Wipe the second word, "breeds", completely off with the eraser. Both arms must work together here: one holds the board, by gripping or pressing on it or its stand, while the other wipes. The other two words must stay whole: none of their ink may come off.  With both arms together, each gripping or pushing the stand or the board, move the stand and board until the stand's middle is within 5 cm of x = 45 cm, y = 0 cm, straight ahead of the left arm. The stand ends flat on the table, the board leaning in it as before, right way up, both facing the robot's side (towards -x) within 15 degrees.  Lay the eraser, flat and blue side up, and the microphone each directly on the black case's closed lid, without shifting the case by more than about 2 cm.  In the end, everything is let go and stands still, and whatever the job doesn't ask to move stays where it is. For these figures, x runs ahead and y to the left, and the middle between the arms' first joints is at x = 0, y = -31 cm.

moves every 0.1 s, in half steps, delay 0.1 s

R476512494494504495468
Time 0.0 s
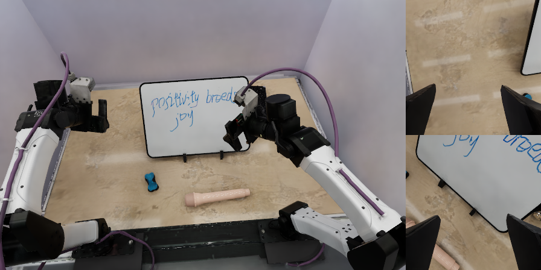C555 R517648362434547559566498575088 L402650370500569572599508493088

R453524486489508493468
R429536480483512488477
R427536484481518488500
R434528494483526488500
R434516498487530491500
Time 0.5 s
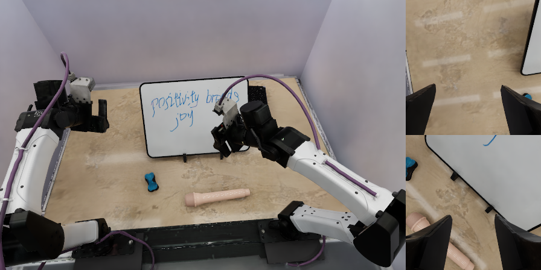C555 R505657357437558552564500577056 L402650370500569572599508493088

R432512498489530491500
R430514496487530491500
R456504502492526495500
R454506502492526495500
R450510498490526495500
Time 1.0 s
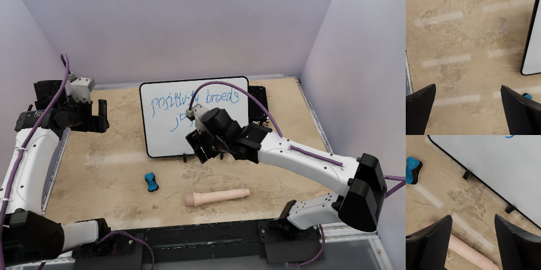C555 R492664353448569551571502570056 L402650370500569572599508493088

R426514492489524493500
R446512493491520493500
R450514494491520493500
R451512492489522491500
R429516488487522491500
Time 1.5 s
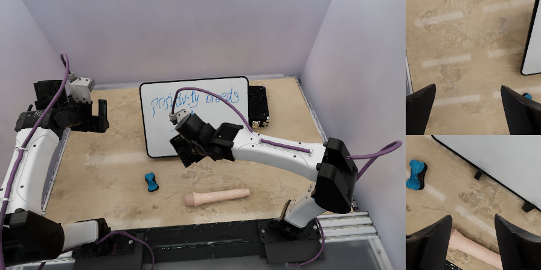C555 R480669351458577549578503563056 L402650370500569572599508493088

R447514489491518493500
R453522486489520491500
R455520486489520489500
R431520486487522489500
R449518486491516489500
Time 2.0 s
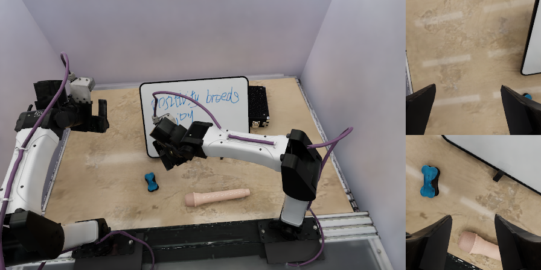C555 R465674348466583544582504556056 L402650370500569572599508493088

R457524482489518487500
R457524482487518485500
R437524483485520485500
R455522484489516487500
R468532477487516483500
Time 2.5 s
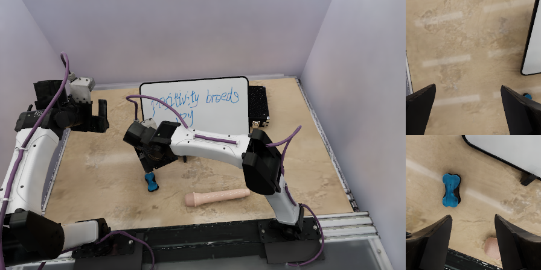C555 R453680346473588539586505550056 L402650370500569572599508493088

R476528476487516483500
R462522479487514487500
R468528477487512487500
R490526475489510485500
R504524478491508487500
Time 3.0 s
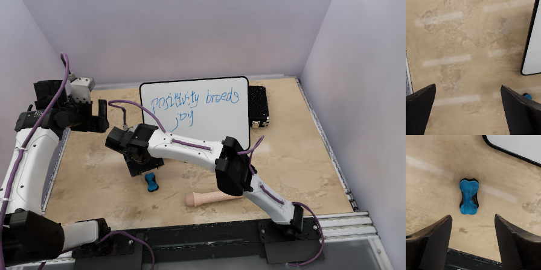C555 R443686343480592534590503544056 L402650370500569572599508493088

R510520483493506489500
R509518487495504492500
R503518490497504494500
R501520490499504494500
R499518492
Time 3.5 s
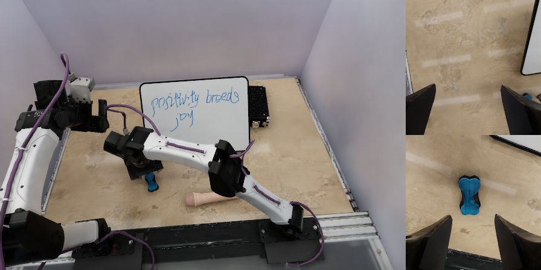C555 R443691342486594531591500541056 L402650370500569572599508493088

R499516492
R499512492498502498500
R499508492
R499508494
R499508494
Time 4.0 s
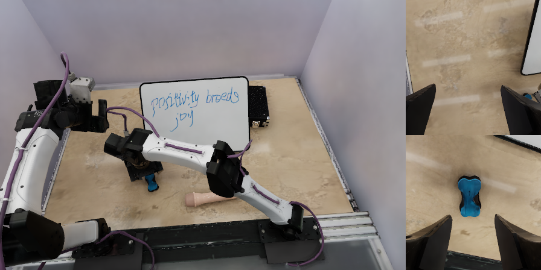C555 R443692341486594530591500541056 L402650370500569572599508493088

R499506494
R499506494
R498506496
R498504496
R498498496
R500494498
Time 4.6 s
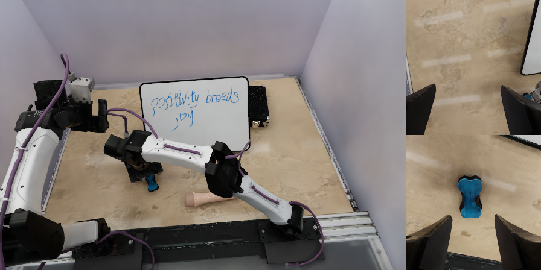C555 R443694341487595530592500540056 L402650370500569572599508493088

R502494500
R504496502
R506498503
R504498502
R504500502
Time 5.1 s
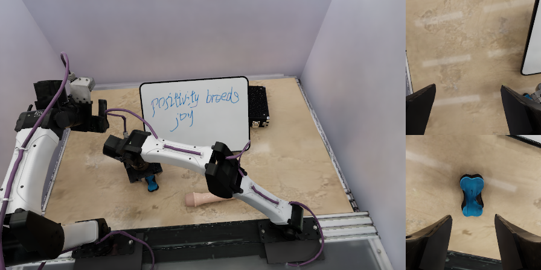C555 R443693340487595530592500540056 L402650370500569572599508493088

R504500502
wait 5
R498522502
R494542503
R492560503
R486564505
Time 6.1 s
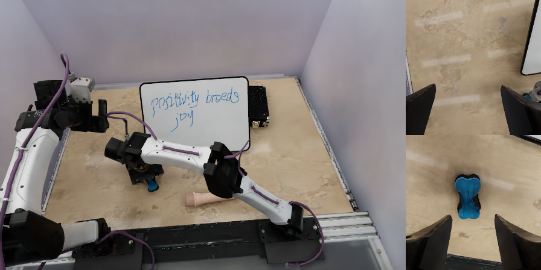C555 R444697340490595529592497540056 L402650370500569572599508493088

R481552506503500506500
R475532508503500510500
R475518510503500510500
R481518506501500508500
R488514505
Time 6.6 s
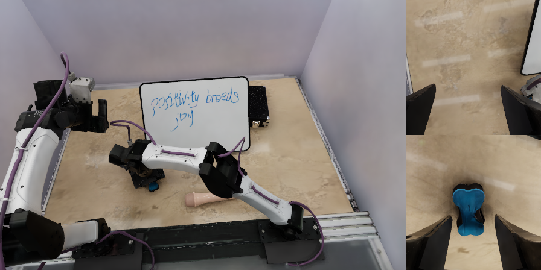C555 R444705340489595530592498540056 L402650370500569572599508493088

R490512503
R490508503
R492506503
R492506503
R494506503
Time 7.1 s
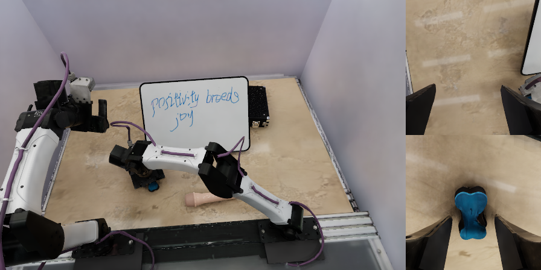C555 R443706340488595530592499540056 L402650370500569572599508493088

R496504502
R498504502
R500504500500500500460
R500504500500500498460
R500504498500500498460
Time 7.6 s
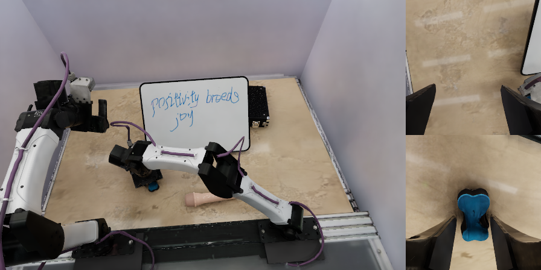C555 R442706341487594530592500540025 L402650370500569572599508493088

R502504500500500498475
R502502500500500500476
R500498500500500500476
R514476497502502500490
R529452492504502500490
R546428500510504503490
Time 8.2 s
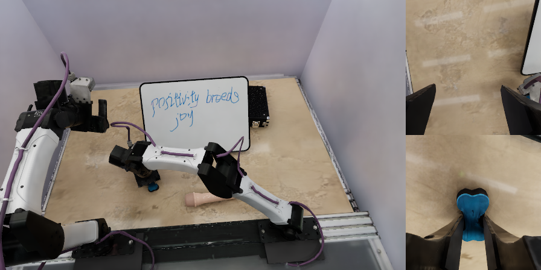C555 R442707341487594531592500540025 L402650370500569572599508493088

R559406509514506503490
R559388519519508508490
R532398523517506512490
R533404535521508514490
R538416551523510512490
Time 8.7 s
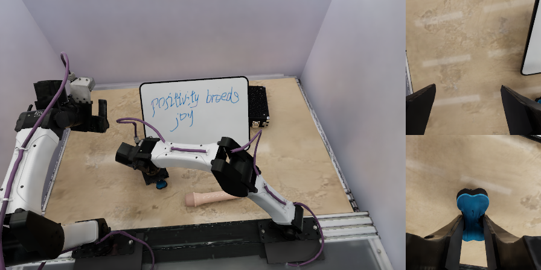C555 R452697341489593536592496539025 L402650370500569572599508493088

R555420565525510510490
R539424560523508512490
R535416563527508514490 L514510497498498500460
R535414563529506515490 L527520494496498500460
R546414568531506513490 L541530490494496497463
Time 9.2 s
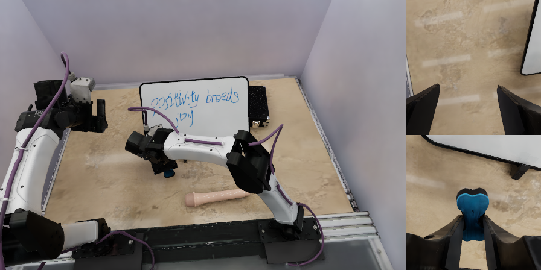C555 R460690349489589545594495532025 L402650370500570572599508492064

R537424557525506512490 L531524491496496498489
R537420563527506514490 L537524491498492498493
R538420566529506515490 L545526490498490498500
R550418569531506513490 L563536485496488498500
R539424560527506510490 L545524490500488496500
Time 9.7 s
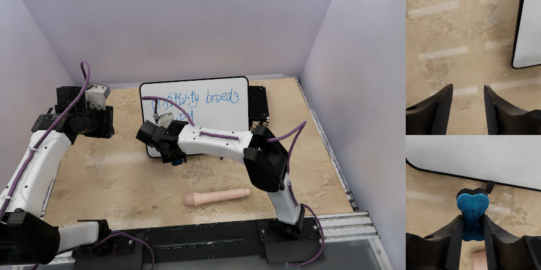C555 R468683358489583555596494528025 L412658367501575566599507491042

R537418561529506513490 L541524492500486496500
R537418561529506513490 L543524494502484496500
R548418568531506511490 L557534491500484496500
R541424560527506510490 L549526494500488496500
R541418562529506513490 L543528496498484496500
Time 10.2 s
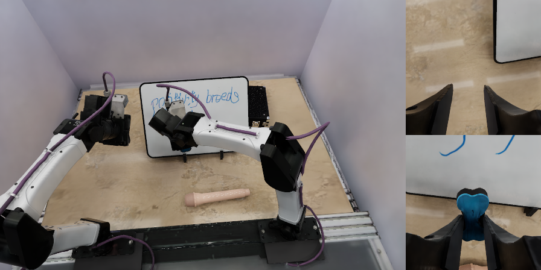C555 R476675369489576565597494523025 L423666363501579562600505492042

R543418560531506513490 L544534498498482498500
R553416565533506511490 L557548493494482497500
R541424556529506511490 L547542492496486498500
R541418558531506511490 L543540494496484498500
R539418560531506513490 L545538494498482498500
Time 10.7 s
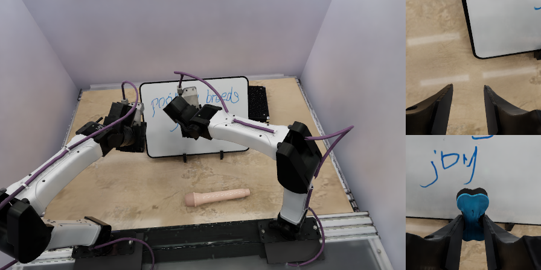C555 R484667379490567573598495518025 L434673361500582558600504495042

R551416565533508511490 L557546493496484498500
R543422556529506511490 L547540492496488498500
R543422560531506511490 L543540494496484498500
R541424562531506513490 L547540494496482498500
R548424572533508513490 L563550491494484497500
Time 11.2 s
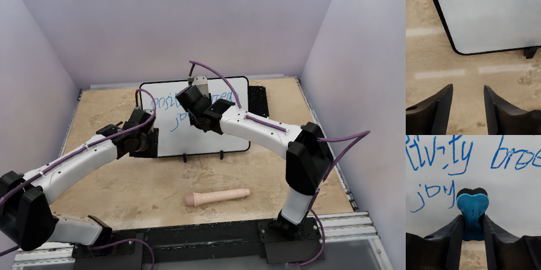C555 R491661388491558581599495514025 L444681358498584554600502499042

R540440574531506513490 L571554492492486497500
R521458564527502512490 L570550498496484498500
R503474554523500510490 L572542506498484496500
R495474538519498510490 L579534519503484494500
R492478525513496507490 L576524529507486493500
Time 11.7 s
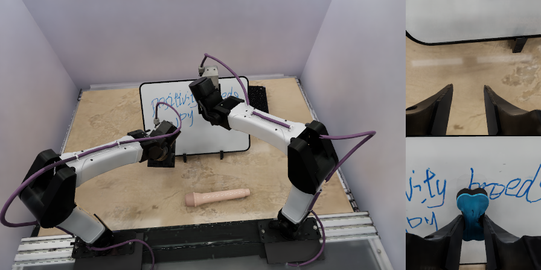C555 R498657400494548588600497508025 L459695354496590544600504502042

R493486513510496505490 L568518530506486495500
R493488509508496505490 L556512527506488495500
R495490508506496505490 L540504524508490497500
R495490508506496505490 L532500523508492497500
R497492506504498504490 L528498521508492499500
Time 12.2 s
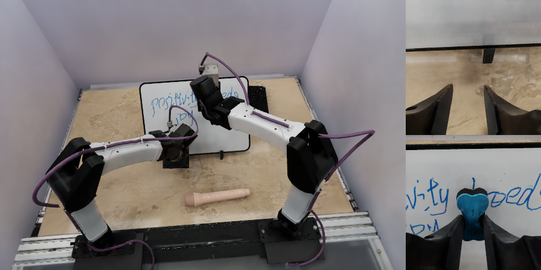C555 R497657402493546589600498509025 L468700356496590543600502505042

R498492504 L528498523508494499500
R498492502 L526498520506494501500
R498494500 L522498520506494501500
R500496498 L520498520506494501500
R500496498 L519498516506496501500
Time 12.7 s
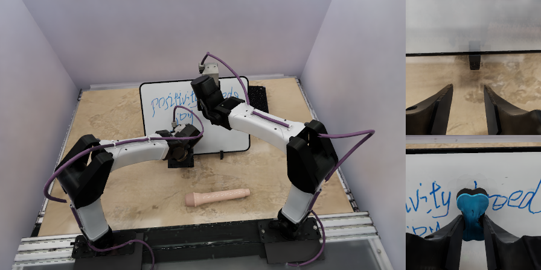C555 R497656402492544589600499510025 L472702358496590543600501507042

R502496498 L517498514506496501500
R502496498 L515494513506496501500
R502496498 L511490515506496501500
R502496498 L509488515508496501500
R500496498 L507488513508496501500
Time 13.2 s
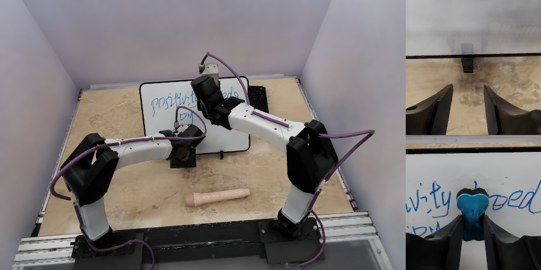C555 R497656402492544589600499510025 L474704358496590543600501507042

R502496498 L505490510506496501500
R502496498 L505490510506496501500
L505490510506496501500
L501494506
R502496500
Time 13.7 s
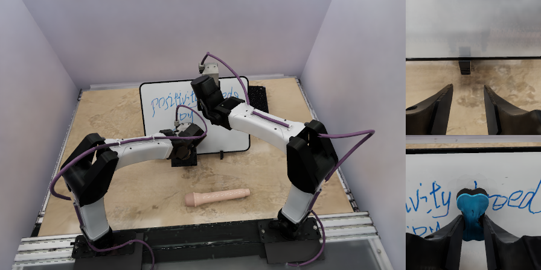C555 R497656402492544589600499510025 L475702360496589545600500508042

R502496500
hold
hold
hold
hold
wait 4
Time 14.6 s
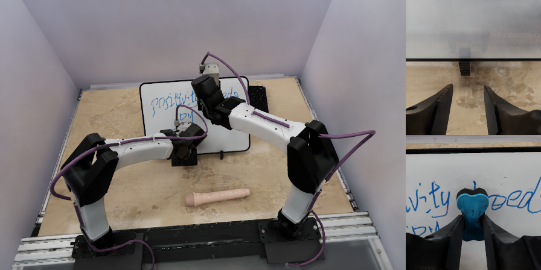C555 R497656402492544589600499509025 L475702360495588546600500509042

R497504508 L495512508
R499508516 L492522517
R498514522 L493524530
R496518528 L495522538
R490518525 L495508536
R486518521 L501496530
R483518517 L506490521502504496500
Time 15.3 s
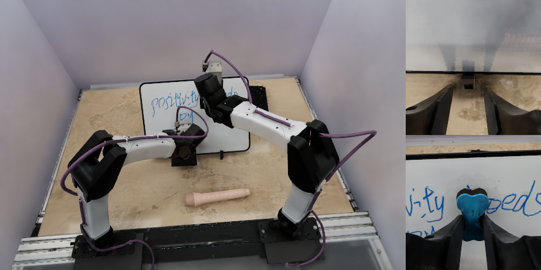C555 R499656404493544589600500508025 L473707363493589545599503510042

R483518515 L507494515
R485516515 L505494512
R485518515 L501496510
R487516511 L501498506500502496460
R491508507 L502498504500502496460
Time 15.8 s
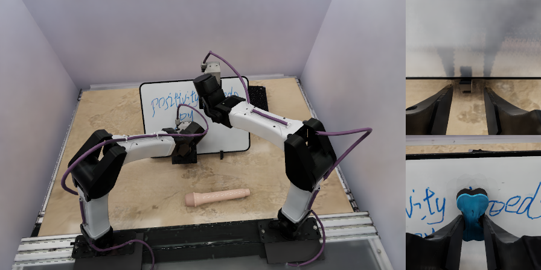C555 R498658405492545589600500509025 L473706364494589546600502509035

R496496504 L504498500500500498473
R496492502 L504500498500500498489
R498494500 L504500498500500498488
L504500498500500498488
R499510508
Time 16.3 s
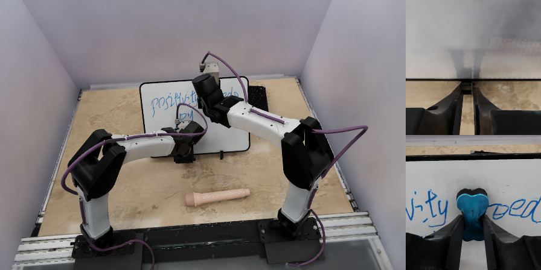C555 R497658406492544589600500509025 L473706365494589546600502509013

R499520516
R504526522
R512528525
R527518518
R539514513
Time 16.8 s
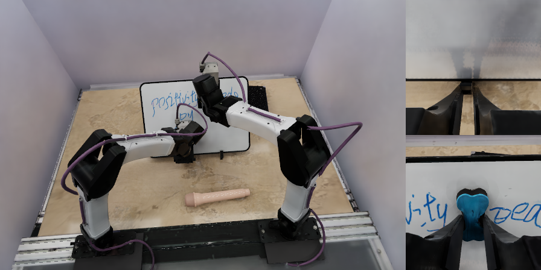C555 R497660409491544590600500510025 L473706365494589546600502509013

R560516507
R578518503
R595514498496504496490
R601506497498504496490
R603508497499504494490
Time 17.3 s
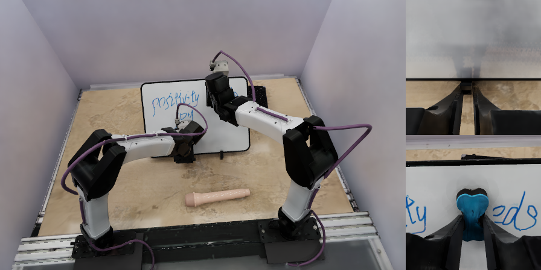C555 R506661412490543590600502510025 L473706365494589546600502509013

R595510494
R591510494
R589510494
R572496478
R555484463
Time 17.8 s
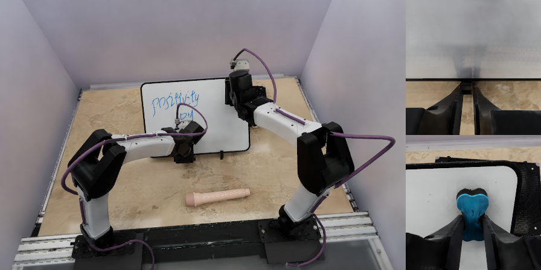C555 R523661414493543590600501507025 L474706365494589546600502509013

R535458449492494497490
R525442440488492497490
R521446446486492497490
R524436474486492495490
R528438498482490494490
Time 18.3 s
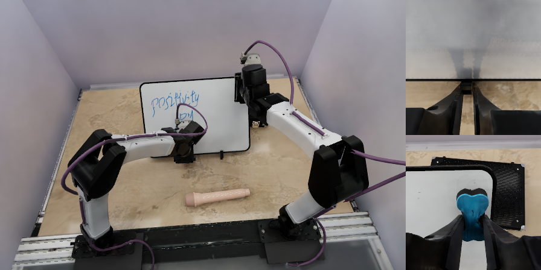C555 R529651409491544590600500510025 L474706365494589546600502509013

R535438517479490492490
R525472512478490494490
R521498512471488491490
R521508514463484489490
R527486530465484491490
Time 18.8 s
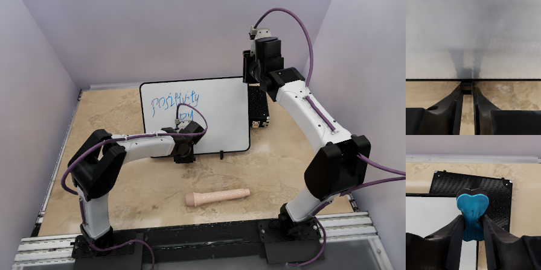C555 R534635415488546588599500514025 L474706365494589546600502509013

R525492516472486494490
R527526512467484491490
R527560516461480491490
R531568539459478490490
R533594535459480490490
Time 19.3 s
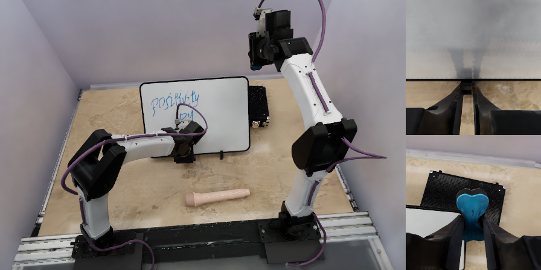C555 R539629426484555582598498521025 L474706365495589546600502509013

R527608518460480493490
R518610506464480495490
R508576499474484498490
R510570505480486498490
R511572509480486498490
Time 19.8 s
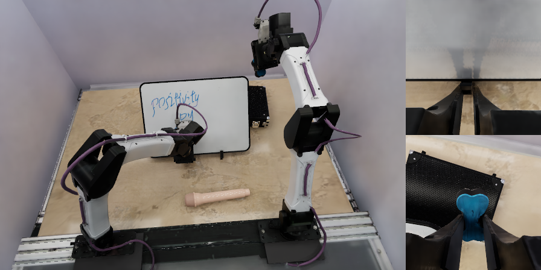C555 R546647434481570569596497529025 L474706365495589546600502509013

R513584515480486498490
R511574511482488498490
R512584505480490498490
R510580505482490498490
R509588509482488498490
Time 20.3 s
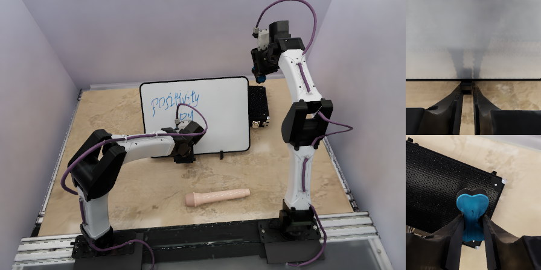C555 R548659438479576562594498535025 L474706365495589546600502509013

R507574507486490501490
R507580507488492501490
R504570504492492501490
R502574502492492501490
R500578500490494501490
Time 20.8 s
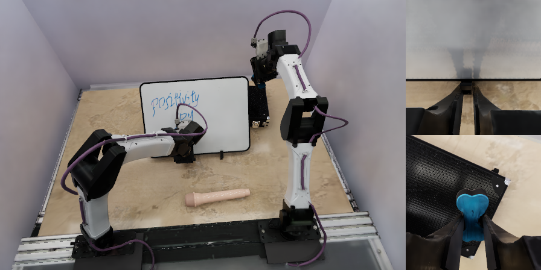C555 R550671440478579557592498539025 L474706365495589546600502509013

R500568498490496501490
R501562494490496501490
R501554492492496503490
R501550490492498503490
R501550488492498503490
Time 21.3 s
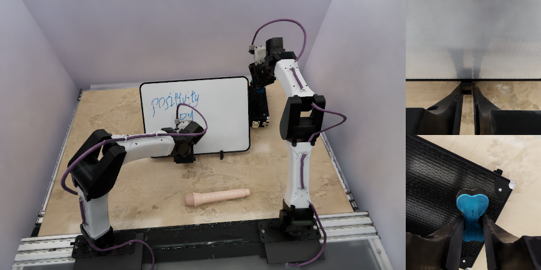C555 R550679442477580556591498540025 L474706365495589546600502509013

R499544488492498503490
R499544488492498503490
R499542488492498503490
R499542488492498503490
R499538486490498503490
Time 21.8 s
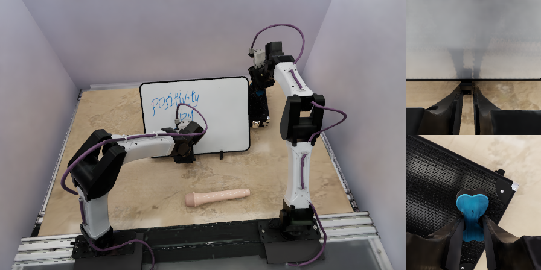C555 R550683442477580556591498541025 L474706365495589546600502509013

R499534484490498503490
R499532484490498503490
R499528484492498503490
R499528484492498503490
R499528484490500503490
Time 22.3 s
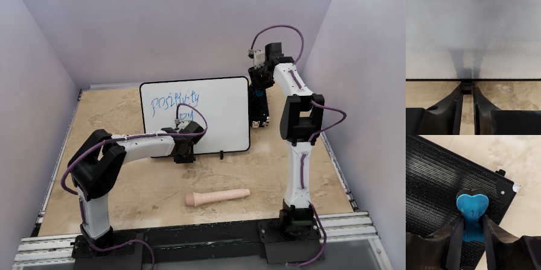C555 R550684442477580555591498541025 L474706365495589546600502509013

R499522484492500501490
R499512490494500501490
R499510490
R499504494
R501502494
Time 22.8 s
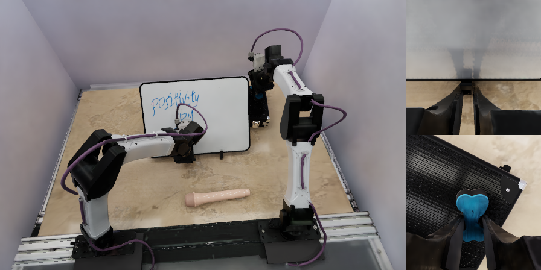C555 R550687441476581553591500542025 L474706365495589546600502509013

R501504494
R500504496
R500502496
hold
hold
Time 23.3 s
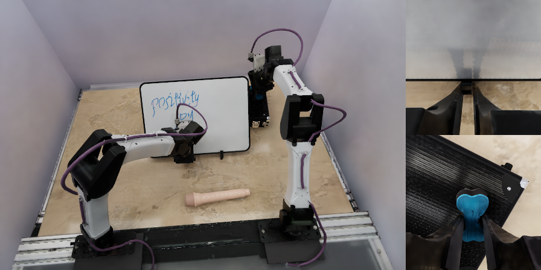C555 R550687440475582552591501542025 L474706365495589546600502509013

hold
hold
R500500500500500500532
R500500500500500500532
R500500500500500500529
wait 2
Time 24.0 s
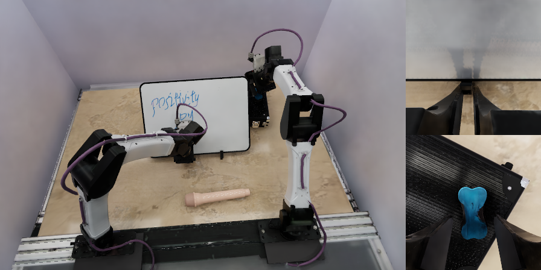C555 R550687440475582552591501542055 L474706365495589546600502509013

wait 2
R500476500
R500454500
R520420506504500502500
R539392515507502507500
R562382501509502515485
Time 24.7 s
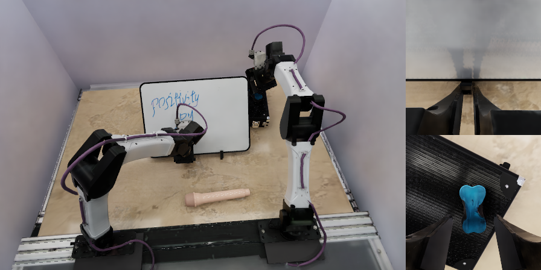C555 R552678441475581553591501541055 L474706365495589546600502509013

R576386482508504521485
R550430438506502525489
R516450413510500527500
R482440402520498528500
R464410433540500522500
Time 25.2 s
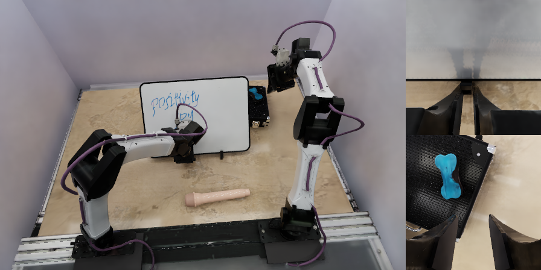C555 R565676430469581549593515533041 L474706365495589546600502509013

R464410455549502514500
R468434455545506508500
R476448478538506505500
R478458478534508497500
R476460474535510491500
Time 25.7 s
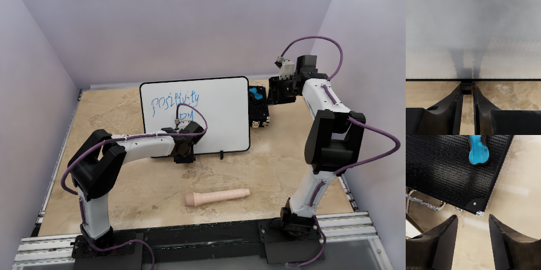C555 R560672413465572561593518532041 L474706365495589546600502509013

R472470449533512487500
R477460466531510489500
R480456472533514485500
R480466472534516481500
R474486450530518479500
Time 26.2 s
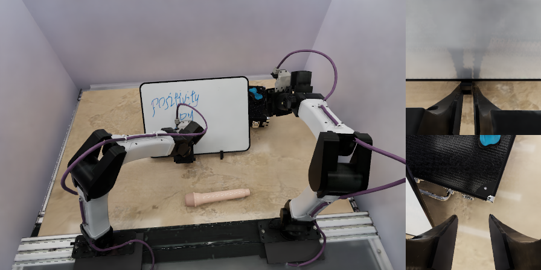C555 R556674401472569567595510529041 L474706365495589546600502509013

R479476466527516484500
R480472476529518486500
R476476480531520489500
R463494463529520488500
R470486473525516492500
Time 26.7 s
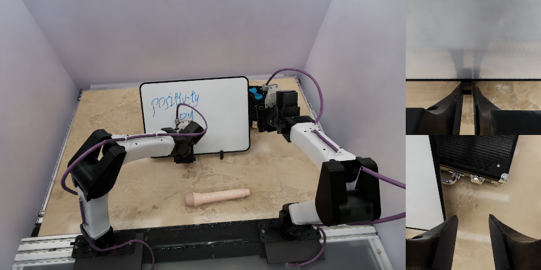C555 R548679387483566573597497525041 L474706365495589546600502509013

R471482483528518496500
R467482487530520499500
R452496474530520501500
R459488482526516502500
R460484493528518506500
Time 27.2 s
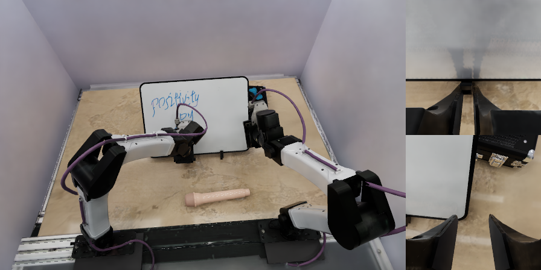C555 R540685378487563576597492523041 L474706365495589546600501509013

R458484496529520509500
R443496485529518511500
R451492490525514510500
R454494494525518512500
R452498496523520512500
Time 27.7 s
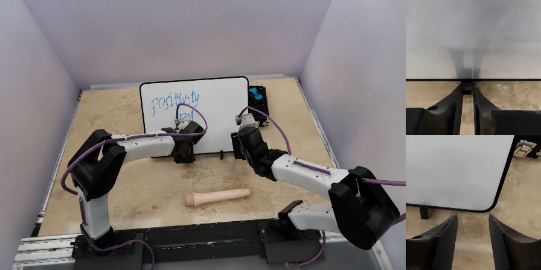C555 R530689372489557581598492519041 L474706365495589546600501509013

R439510485523518512500
R451504490521514512500
R457504492523516514500
R458500496523518516500
R452506494523516516500
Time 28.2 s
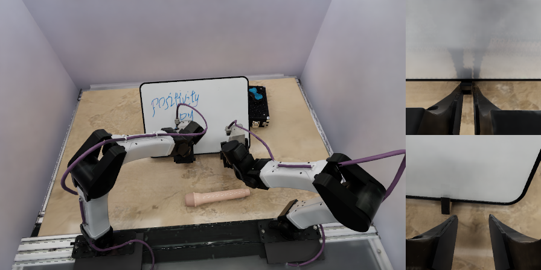C555 R520696366490553584598493516041 L474706365495589546600501509013

R451504490521514516500
R468494499519516514500
R479490506519516514500
R485492509517514512500
R487496509515512511500
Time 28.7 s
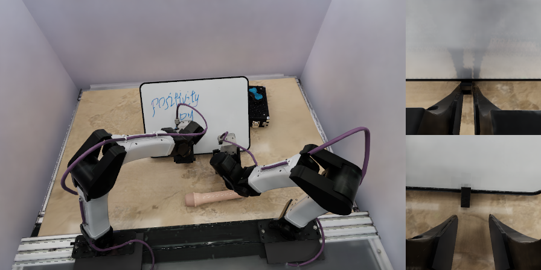C555 R514701364490549587599496513041 L474706365495589546600501509013

R490498505513508509500
R490498505513508509500
R490496505513508507500
R488496503511508507500
R490494503511506507500
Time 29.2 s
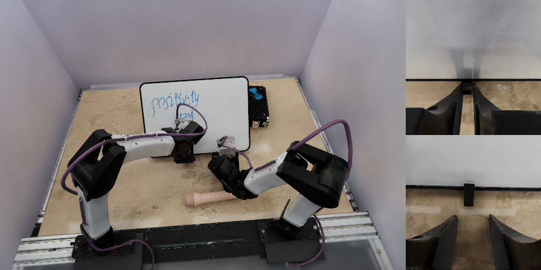C555 R513704363491548587599497512041 L474706365495589546600501509013

R492490505511506507500
R495486506511506507500
R495484506510506505500
R495482506510506505500
R495482506510506505500
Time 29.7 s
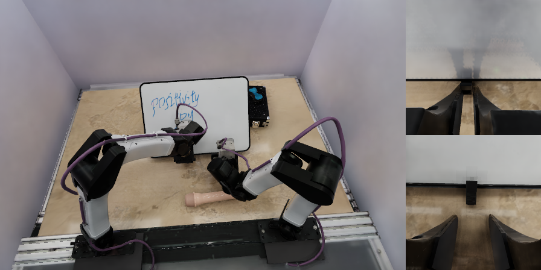C555 R512706363490547588599498512041 L474706365495589546600501509013

R495482506510506505500
R495484506508506505500
R497488506506504503500
R498492504
R498494504
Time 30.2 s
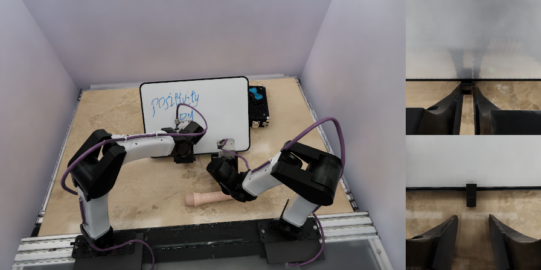C555 R512704363492544589600499510041 L474706365495589546600501509013

R496496502
R496498502
R496498502
R496498502
R496498502
R496498502
R496498502
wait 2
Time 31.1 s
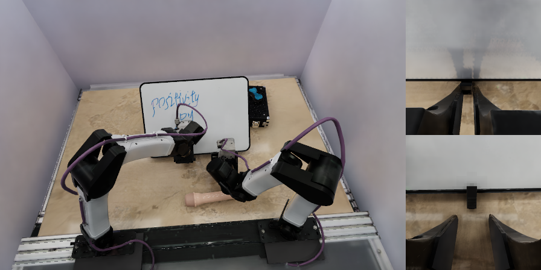C555 R511703364492543590600499509041 L474706365495589546600501509013

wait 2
R499504514
R496506528
R495510540
R496512544
R497510530
R495504516
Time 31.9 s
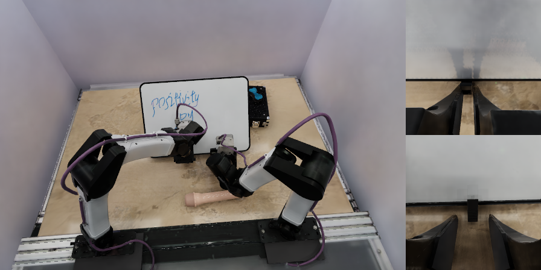C555 R511704369493544590600499508041 L474706365495589546600501509013

R495502506
R498502504
R500502504
R500504504
R502504504500500500460
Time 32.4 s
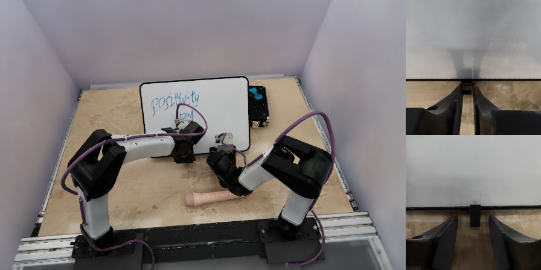C555 R510704370491543590600500510041 L474706365495589546600501509013

R502504502500500500460
R502500500500500500474
R498500500500498500487
R498500500500498500487
R498500500500498500487
R498486500 L500484500
R498470500 L500470500
R496464498 L498462498
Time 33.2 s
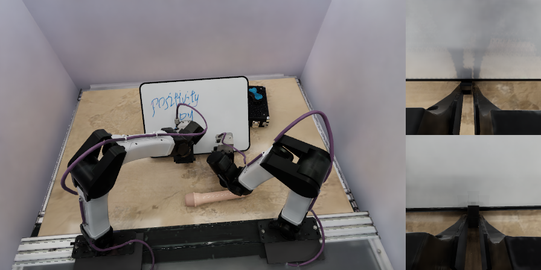C555 R511705370492543590600499509013 L474706365495589546600501509013

R492456495 L494456495
R477462486 L479458488
R464466481 L465462483
R442470473506502503490 L442466473
R429472466506504503490 L429470466504504502490
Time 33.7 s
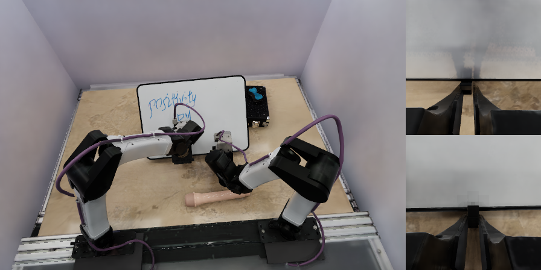C555 R508702368491546588599498511013 L471704362495590543599500511013

R419476467508506503490 L416472471506506503490
R416478473508510503490 L416476479508508503490
R435480480510512501490 L433478490510510503490
R437480488508512501490 L434480500510512501490
R436480492510512499490 L431480506510512501490
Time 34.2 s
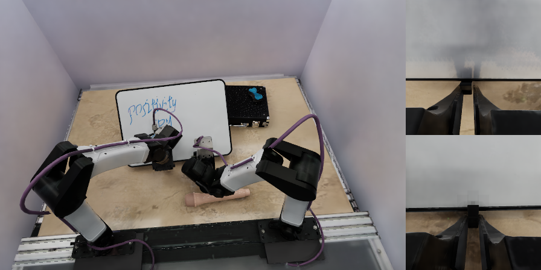C555 R491701361487547587599500515013 L454703354493591541599501514013

R440480497510512499490 L437482511510512501490
R434480500510512499490 L433482510510512501490
R434480502510512499490 L430482516510512501490
R441480505510512497490 L438484519510512501490
R437478509510510497490 L434484522508514501490
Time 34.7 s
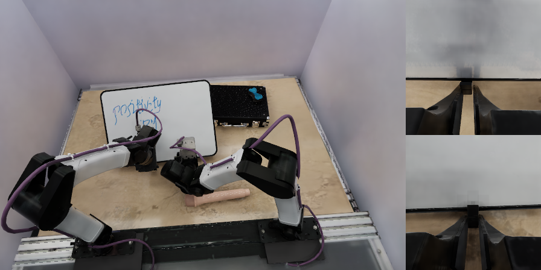C555 R474701361488547587599501513013 L437703354492590542599502515013

R437480513510510497490 L433484526508514499490
R445480513510508497490 L439486527508514499490
R438480517510508497490 L437486529506514499490
R438480519510508495490 L435486532506514499490
R442482519508508495490 L441488531506514499490
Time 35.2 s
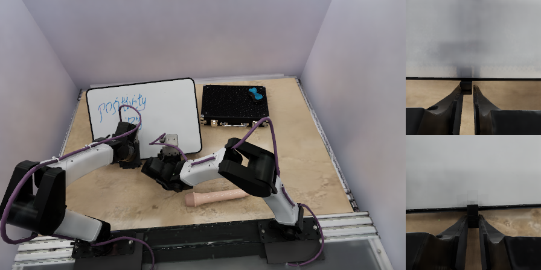C555 R461700364488547588599501512013 L424702357493590543599501515013

R438484523508508495490 L439488535506514501490
R441484527508508495490 L440488539506514499490
R448484526508508495490 L446490540504514498490
R445484531508508497490 L446490545502516498490
R443482535508506495490 L443488551502516498490
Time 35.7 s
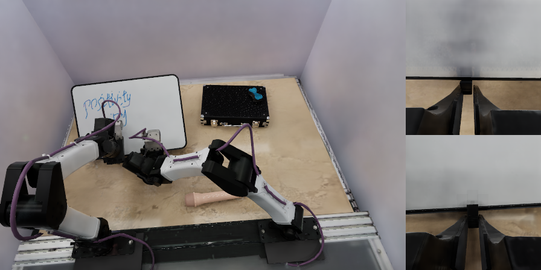C555 R446700369489546588599501512013 L409702362492589544599502515013

R449482532506506495490 L448490548502514498490
R445482533506504497490 L449490550502514496490
R449482532505504494490 L451490550502514496490
R462484525505504494490 L464490543502514496490
R468484519504504496490 L475490538502514496490
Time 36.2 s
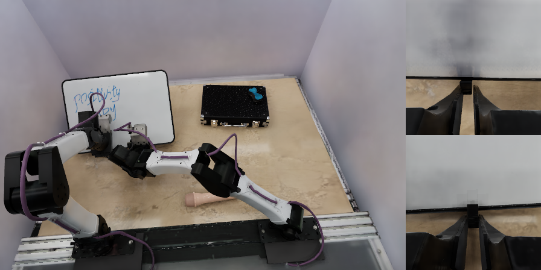C555 R431700377490545589599501511013 L395701370492589544599502515013

R477484516505504494490 L479492530502514496490
R485486513505504494490 L486492525500512496490
R489494507504502496490 L494500522500512496490
R500500502505502494490 L503506514500512496490
R504510500503502494490 L507516513500510496490
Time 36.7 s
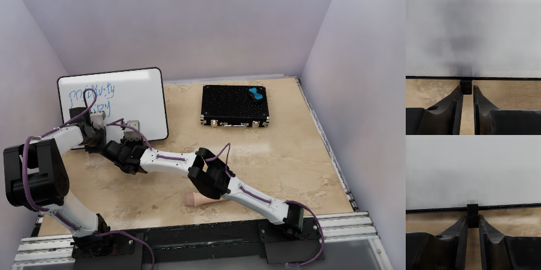C555 R427700379490544589599501510013 L390701373492589545599502514013

R504516500503502494490 L507524513500510496490
R504520496503502494490 L509528511500510496490
R505518494503502494490 L509526509498510496490
R506520495503502494490 L510528505498510496490
R508524495501502492490 L512532503498510496490
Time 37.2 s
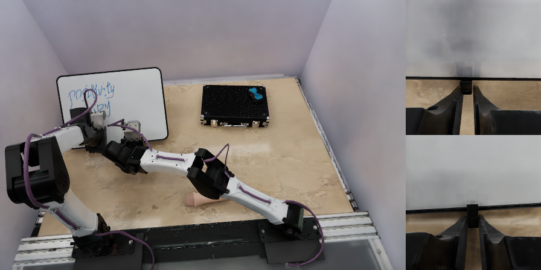C555 R427702381491543590600502509013 L390703374492589546599502513013

R509528493501502492490 L512534501499508494490
R509524493501500492490 L512532499499508494490
R511524491501500492490 L512532497497508494490
R511522491499500492490 L512532497497508494490
R511520489499500492490 L514528495495508494490
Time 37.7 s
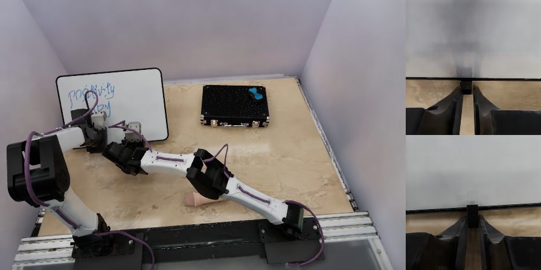C555 R426703381491542590600503509013 L389705375492588547599502513013

R511516489499500490490 L514526495497508494490
R511516489499500490490 L514524495497508494490
R511516489499500490490 L512524495497508494490
R511516489499500490490 L514524495495508494490
R511514489499500490490 L514524495495508494490
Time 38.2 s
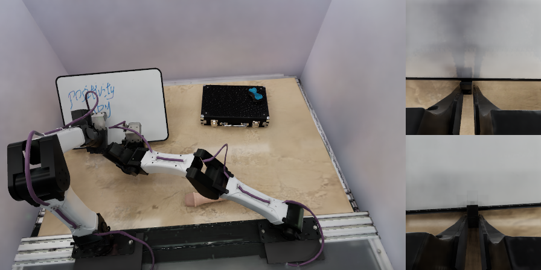C555 R426704381491542590600503509013 L389705375492588547599502512013

R511514489499500490490 L514522495494508495490
R511510491499500492490 L511516493496506496490
R509510491499500492490 L511514493496506496490
R509510491499500492490 L511514493496506496490
R511510491499500492490 L511516493496506496490
R509508491499500492490 L511514493496506496490
R507508493499500494490 L513514493496506496490
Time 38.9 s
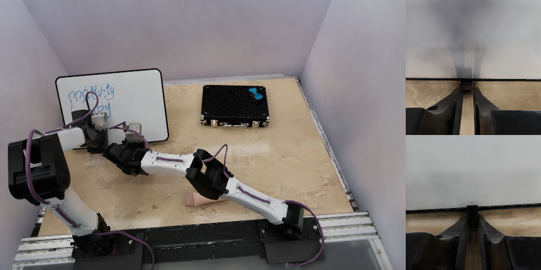C555 R427705381491542590600503508013 L390706375493588547599502511013

R506506495499498494490 L511516493496504496490
R506506495499498494490 L511516493496504496490
R506506497499498494490 L511514493496504496490
R506506497499498494490 L511514493496502496490
R506504499499498494490 L511514493496502496490
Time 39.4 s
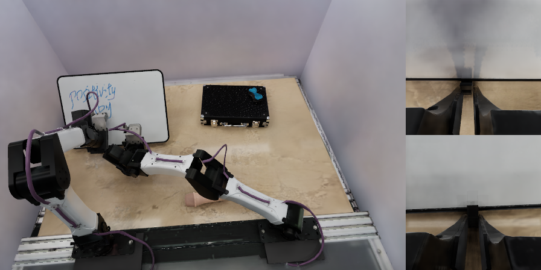C555 R427705380492542590600502508013 L390706375494588547599502510013

R506504499499498494490 L511514493496502496490
R502498500498500498490 L504502496498500498490
R500490502500500500490 L500492502500500500490
R500490502500500500532 L500492500500500500532
R500490502500500500532 L500492500500500500532
R498490502500500502528 L500492500500500500529
R481486506499498514500 L494492497
R477488506498498518500 L490494497498498504500
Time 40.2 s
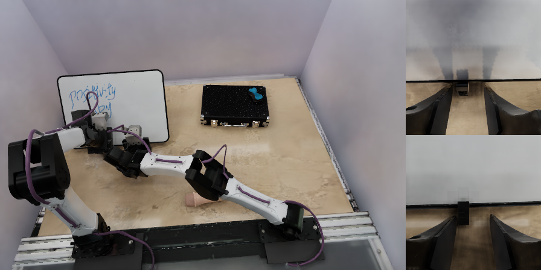C555 R430705380496542591600494507043 L391706376496588548600499508043

R477488506499498516500 L490494495497496506500
R477488506499498516500 L490494497497496506500
R483472483499498516500 L494480473497498506500
R488456459499498514500 L496464453
R517426439497488510500 L500428432500498504513
R542396427495480506500 L503400416500500502513
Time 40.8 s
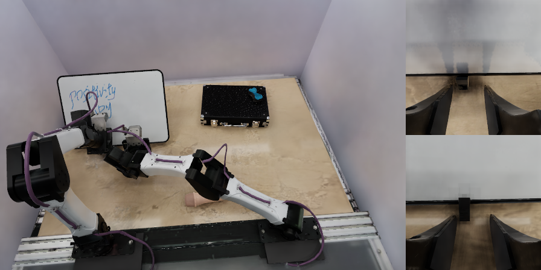C555 R430706377494544590599495509043 L391703373496588548600500509044

R560388437495470506518 L501402422498500502509
R547382462499466512518 L498422426494500501500
R517398489504474520513 L499458444488500499500
R513416493502468518500 L499480464490500499500
R519432490501464516500 L498488482494502499500
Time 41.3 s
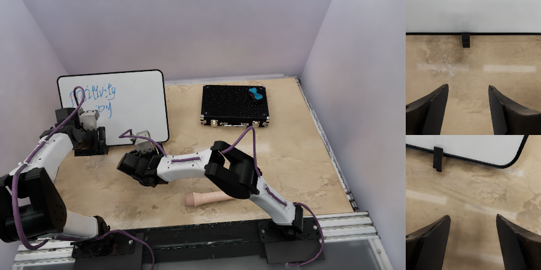C555 R445696361479554581594488532061 L392687362495588548600501510054

R540440481499458510500 L495490490
R538428481499456512500 L492488495
R529418486499454516500 L492486499
R531422487499454516500 L492486501
R534432483499452512500 L494486503
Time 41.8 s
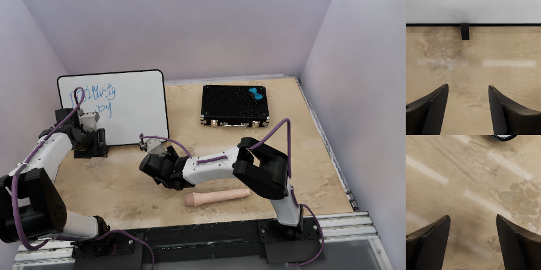C555 R459696352464564568580485557061 L392688360495589546600501510054

R536440479499452510500 L498488504
R536442477497450508500 L500494504
R538444475497450508500
R542446476497450506500
R549454472496450504500
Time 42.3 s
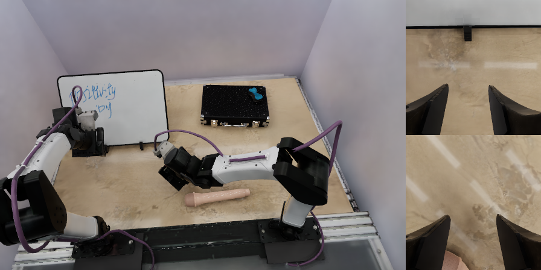C555 R473692343447572545555489583061 L391686361495588547600501509054

R553462468496448500500
R555466467494448497500
R557468465494448495500
R559470465494448495500
R563474463494448495500
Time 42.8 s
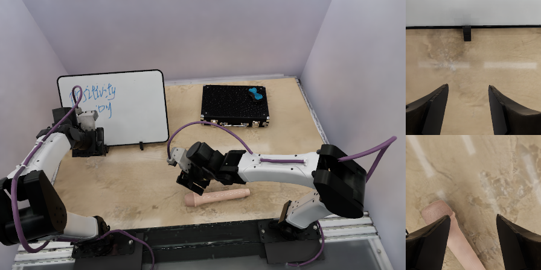C555 R486688335441578521526493596061 L392686361495588547600501509054

R566478462495448494500
R542482474496462498500
R538486477496464498500
R534492481498468498500
R535492485498470500500
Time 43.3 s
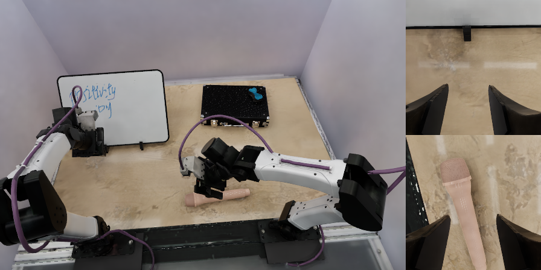C555 R498687327444583500500500600061 L392686361495588547600501509054

R523488492502476502500
R510496499502482504500
R502504504503488506500
R497508510503492506500
R495510514503494506500
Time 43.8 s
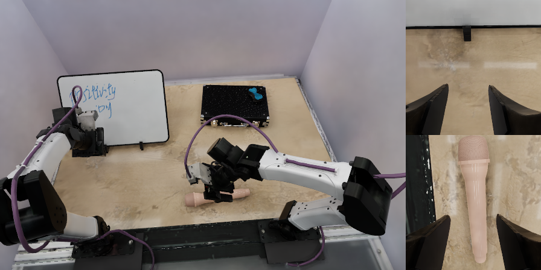C555 R503689324448585491487503599061 L392686361495588547600501509054

R488506517505496508500
R488508517505496508500
R488512517505498508500
R484506521505500508500
R480498524507500511500
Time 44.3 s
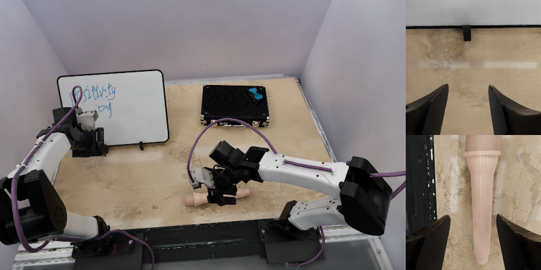C555 R505693322450586487482505598061 L392686361495588547600501509054

R476492526507502511500
R476490526507502513500
R476490526507504513500
R476488526507504513500
R478490522507504511500
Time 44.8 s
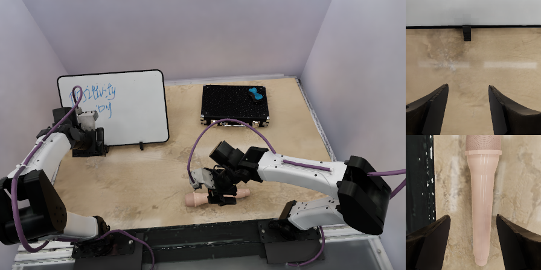C555 R505693323449585487482504598061 L392686361495588547600501509054

R483492515505502508500
R487494509504502504500
R494496505
R498498504
hold
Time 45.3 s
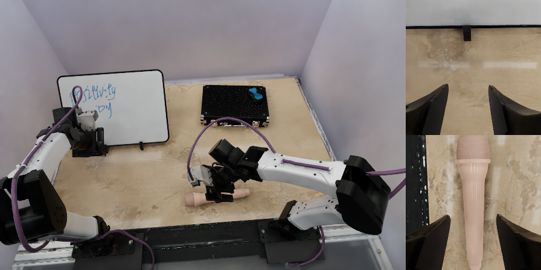C555 R502692325446583490483501598061 L392686361495588547600501509054

hold
hold
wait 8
R502526500
R500550500
R498572500
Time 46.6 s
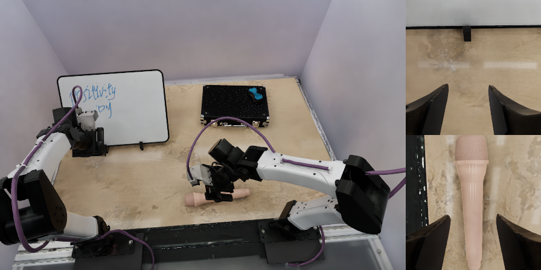C555 R501693326446583490483501599061 L392686361495588547600501509054

R502588498
R498568500
R492544503503498506500
R489524507505498508500
R492518503505498508500
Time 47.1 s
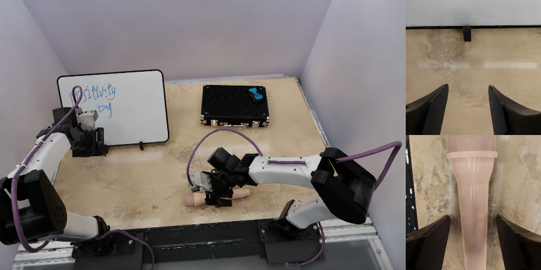C555 R502704325448585489483503599061 L392686361495588547600501509054

R500518498
R504516496
R504512496
R505512494
R506512495
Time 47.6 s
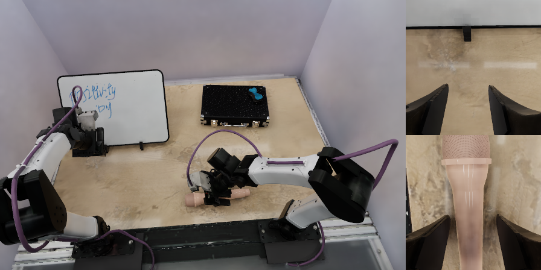C555 R501705326446583491483500599061 L392686361495588547600501509054

R507512493
R506510495498498500460
R504506496498498500460
R500502498500498500460
R498500498500498500467
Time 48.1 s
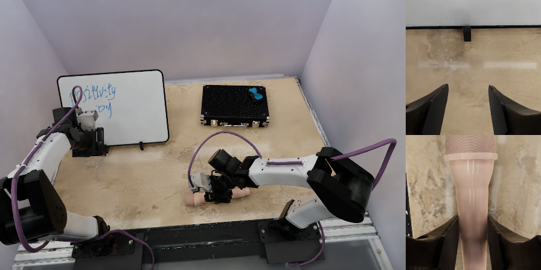C555 R502707325446584490484501599034 L392686361495588547600501509054

R500502498500498500467
R500500498500498500467
R492476503
R483452507500500500490
R474414526502506500490
R466380547504510502490
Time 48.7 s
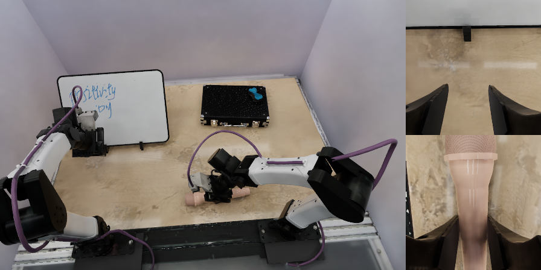C555 R501704326447584490483502599034 L392686361495588547600501509054

R478386566506514503490
R503408577504518498490
R524438572503518494490
R534460573501516492490
R531470577503512494490
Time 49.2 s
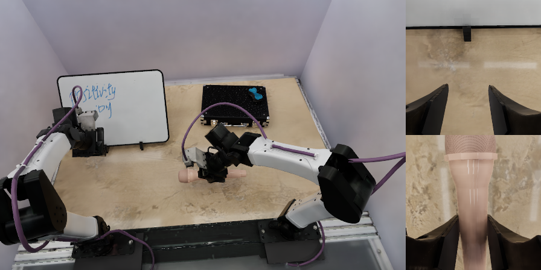C555 R497688340443582498493497600034 L392686361495588547600501509054

R531476583503512494490
R529476585504510498490
R523472584506510501490
R523472584506508501490
R521472584506508503490
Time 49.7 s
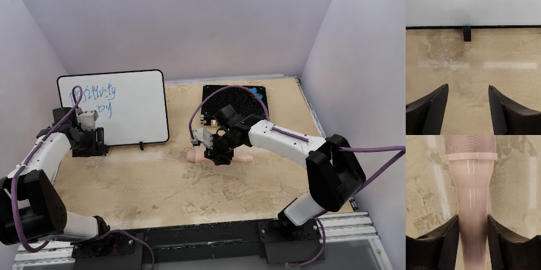C555 R505687358447585507505495600034 L392686361495588547600501509054

R521470586504508502490
R521472586504510502490
R521470586504510502490
R521472584506510503490
R521472584504510502490
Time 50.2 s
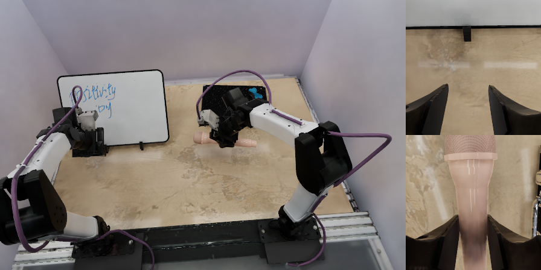C555 R510685377448584514513492599034 L392686361495588547600501509054

R523472584504510502490
R523470586504510502490
R523470584504512502490
R523470584504512502490
R523472584504512502490
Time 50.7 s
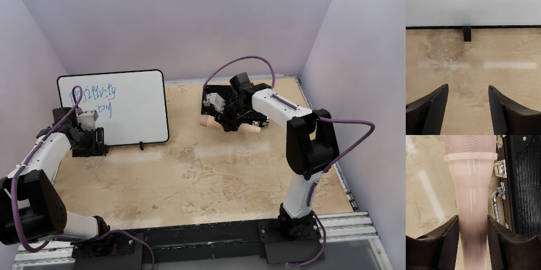C555 R514684393450584520521489597034 L392686361495588547600501509054

R525472582504512500490
R525474582504512500490
R527474583504512500490
R527474585504514500490
R525486582504514498490
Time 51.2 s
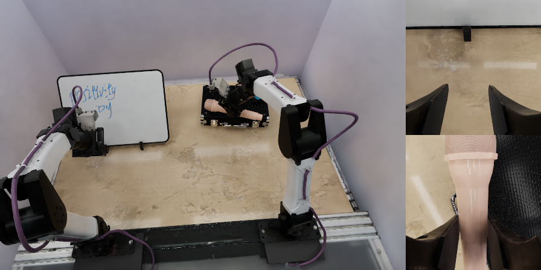C555 R519682412451583528530486594034 L392686361495588547600501509054

R518498574502512498490
R513506559502510498490
R510506547500510498490
R509496533502508498490
R508490529502508498490
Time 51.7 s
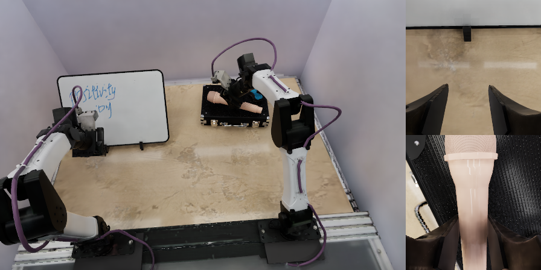C555 R521686423452583530533485593034 L392686361495588547600501509054

R504490524504508500490
R504492524504508500490
R504496522502508500490
R502494526504508500490
R502490528506508501490
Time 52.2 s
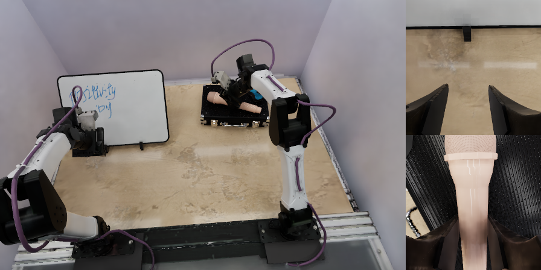C555 R521690426453583529534486593034 L392686361495588547600501509054

R502486528506508501490
R502488524506508501490
R502486522506508501490
R505488516504508500490
R505488514504506500490
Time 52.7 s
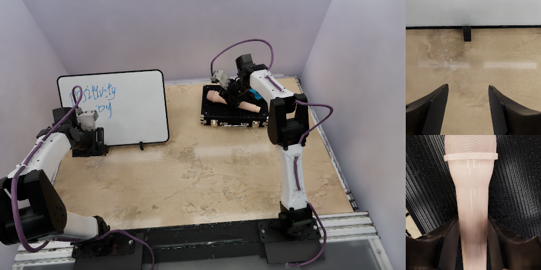C555 R520690428453583531535485593034 L392686361495588547600501509054

R505488512502506500490
R505488512502506500490
R505486512502506500490
R505488510502506500490
R504488504
R502490502
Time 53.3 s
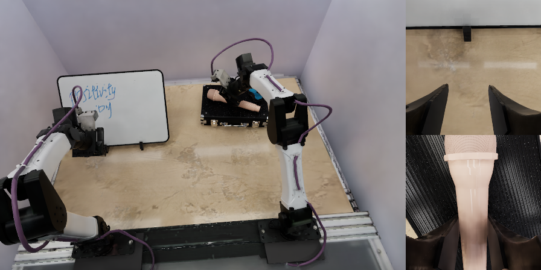C555 R521690430454583533537485592034 L392686361495588547600501509054

R500490500
R498490500
R498494498
R500496498
R500496496
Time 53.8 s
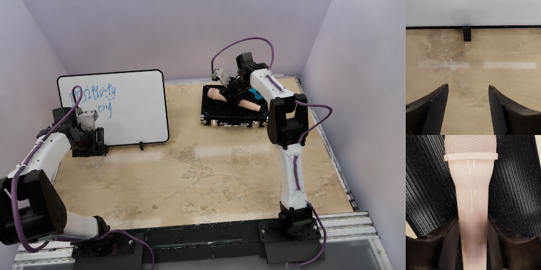C555 R521689430454583533538485591034 L392686361495588547600501509054

R498496496
R498496498
R498496498
R500496498
R498496498
R498496500
R498496500
R500496500
R500496500
R498496500
R498496500
R500496500502500500515
R500496500502500500515
R500496500502498500514
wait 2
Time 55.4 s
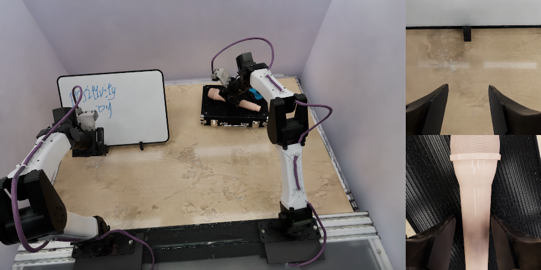C555 R521689430454583533538485591047 L392686361495588547600501509054

R498496500
hold
R498480496500500500515
R497464494500500500515
R500442482500500500510
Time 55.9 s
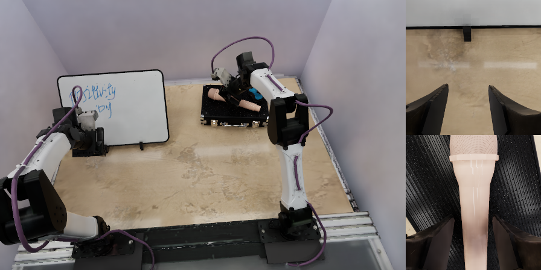C555 R521688430454582533538484591061 L392686361495588547600501509054

R502420472
R514406449
R524400430
R528418426
R527446426492500497500
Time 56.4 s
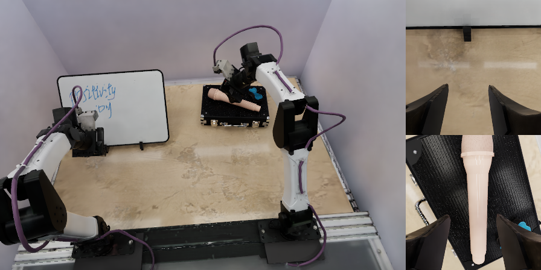C555 R523672423453580537538481591061 L392686361495588547600501509054

R518486453490500497500
R515520471486500497500
R511536485484500497500
R509534491486500497500
R507530493488500497500
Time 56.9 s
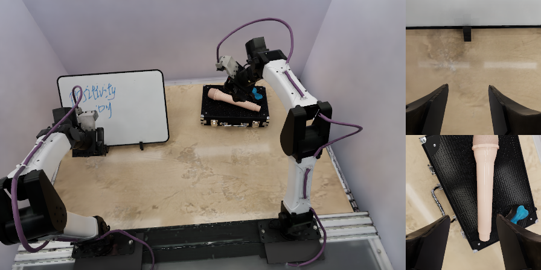C555 R525664416453580537537480591061 L392686361495588547600501509054

R506528495490500497500
R504526498490500499500
R504524500492502499500
R500522502494500499500
R498514502
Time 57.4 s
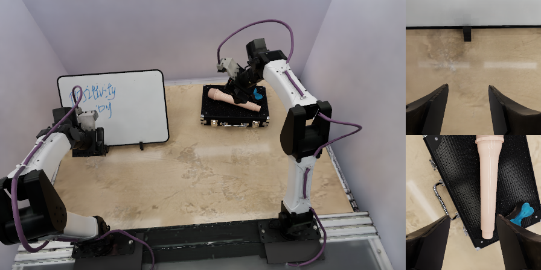C555 R526667415454582534538483591061 L392686361495588547600501509054

R496504502
R496498502
R496498502
R498496502
R498496502
R498498502
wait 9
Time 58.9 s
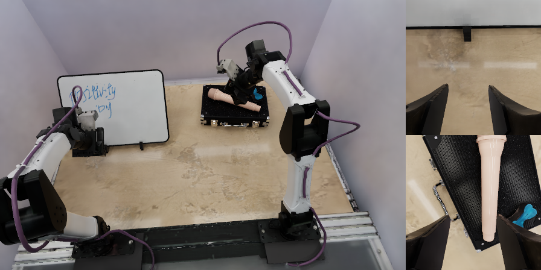C555 R526667416454582533538484591061 L392686361495588547600501509054

hold
hold
hold
hold
hold
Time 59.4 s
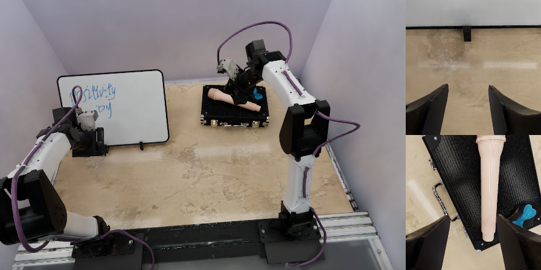C555 R526667416454582534538484591061 L392686361495588547600501509054

hold
hold
hold
hold
hold
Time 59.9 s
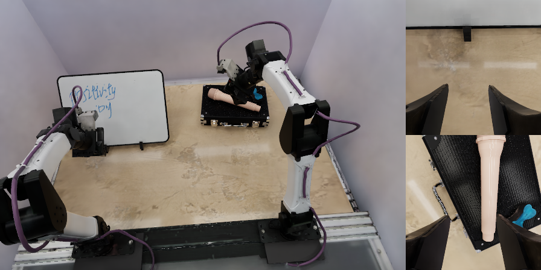C555 R526667416454582534537484591061 L392686361495588547600501509054

hold
hold
hold
hold
hold
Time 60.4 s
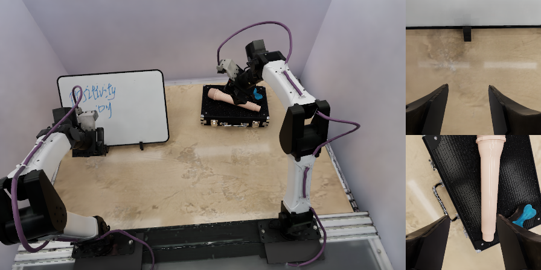C555 R526667416454582534537484591061 L392686361495588547600501509054

done
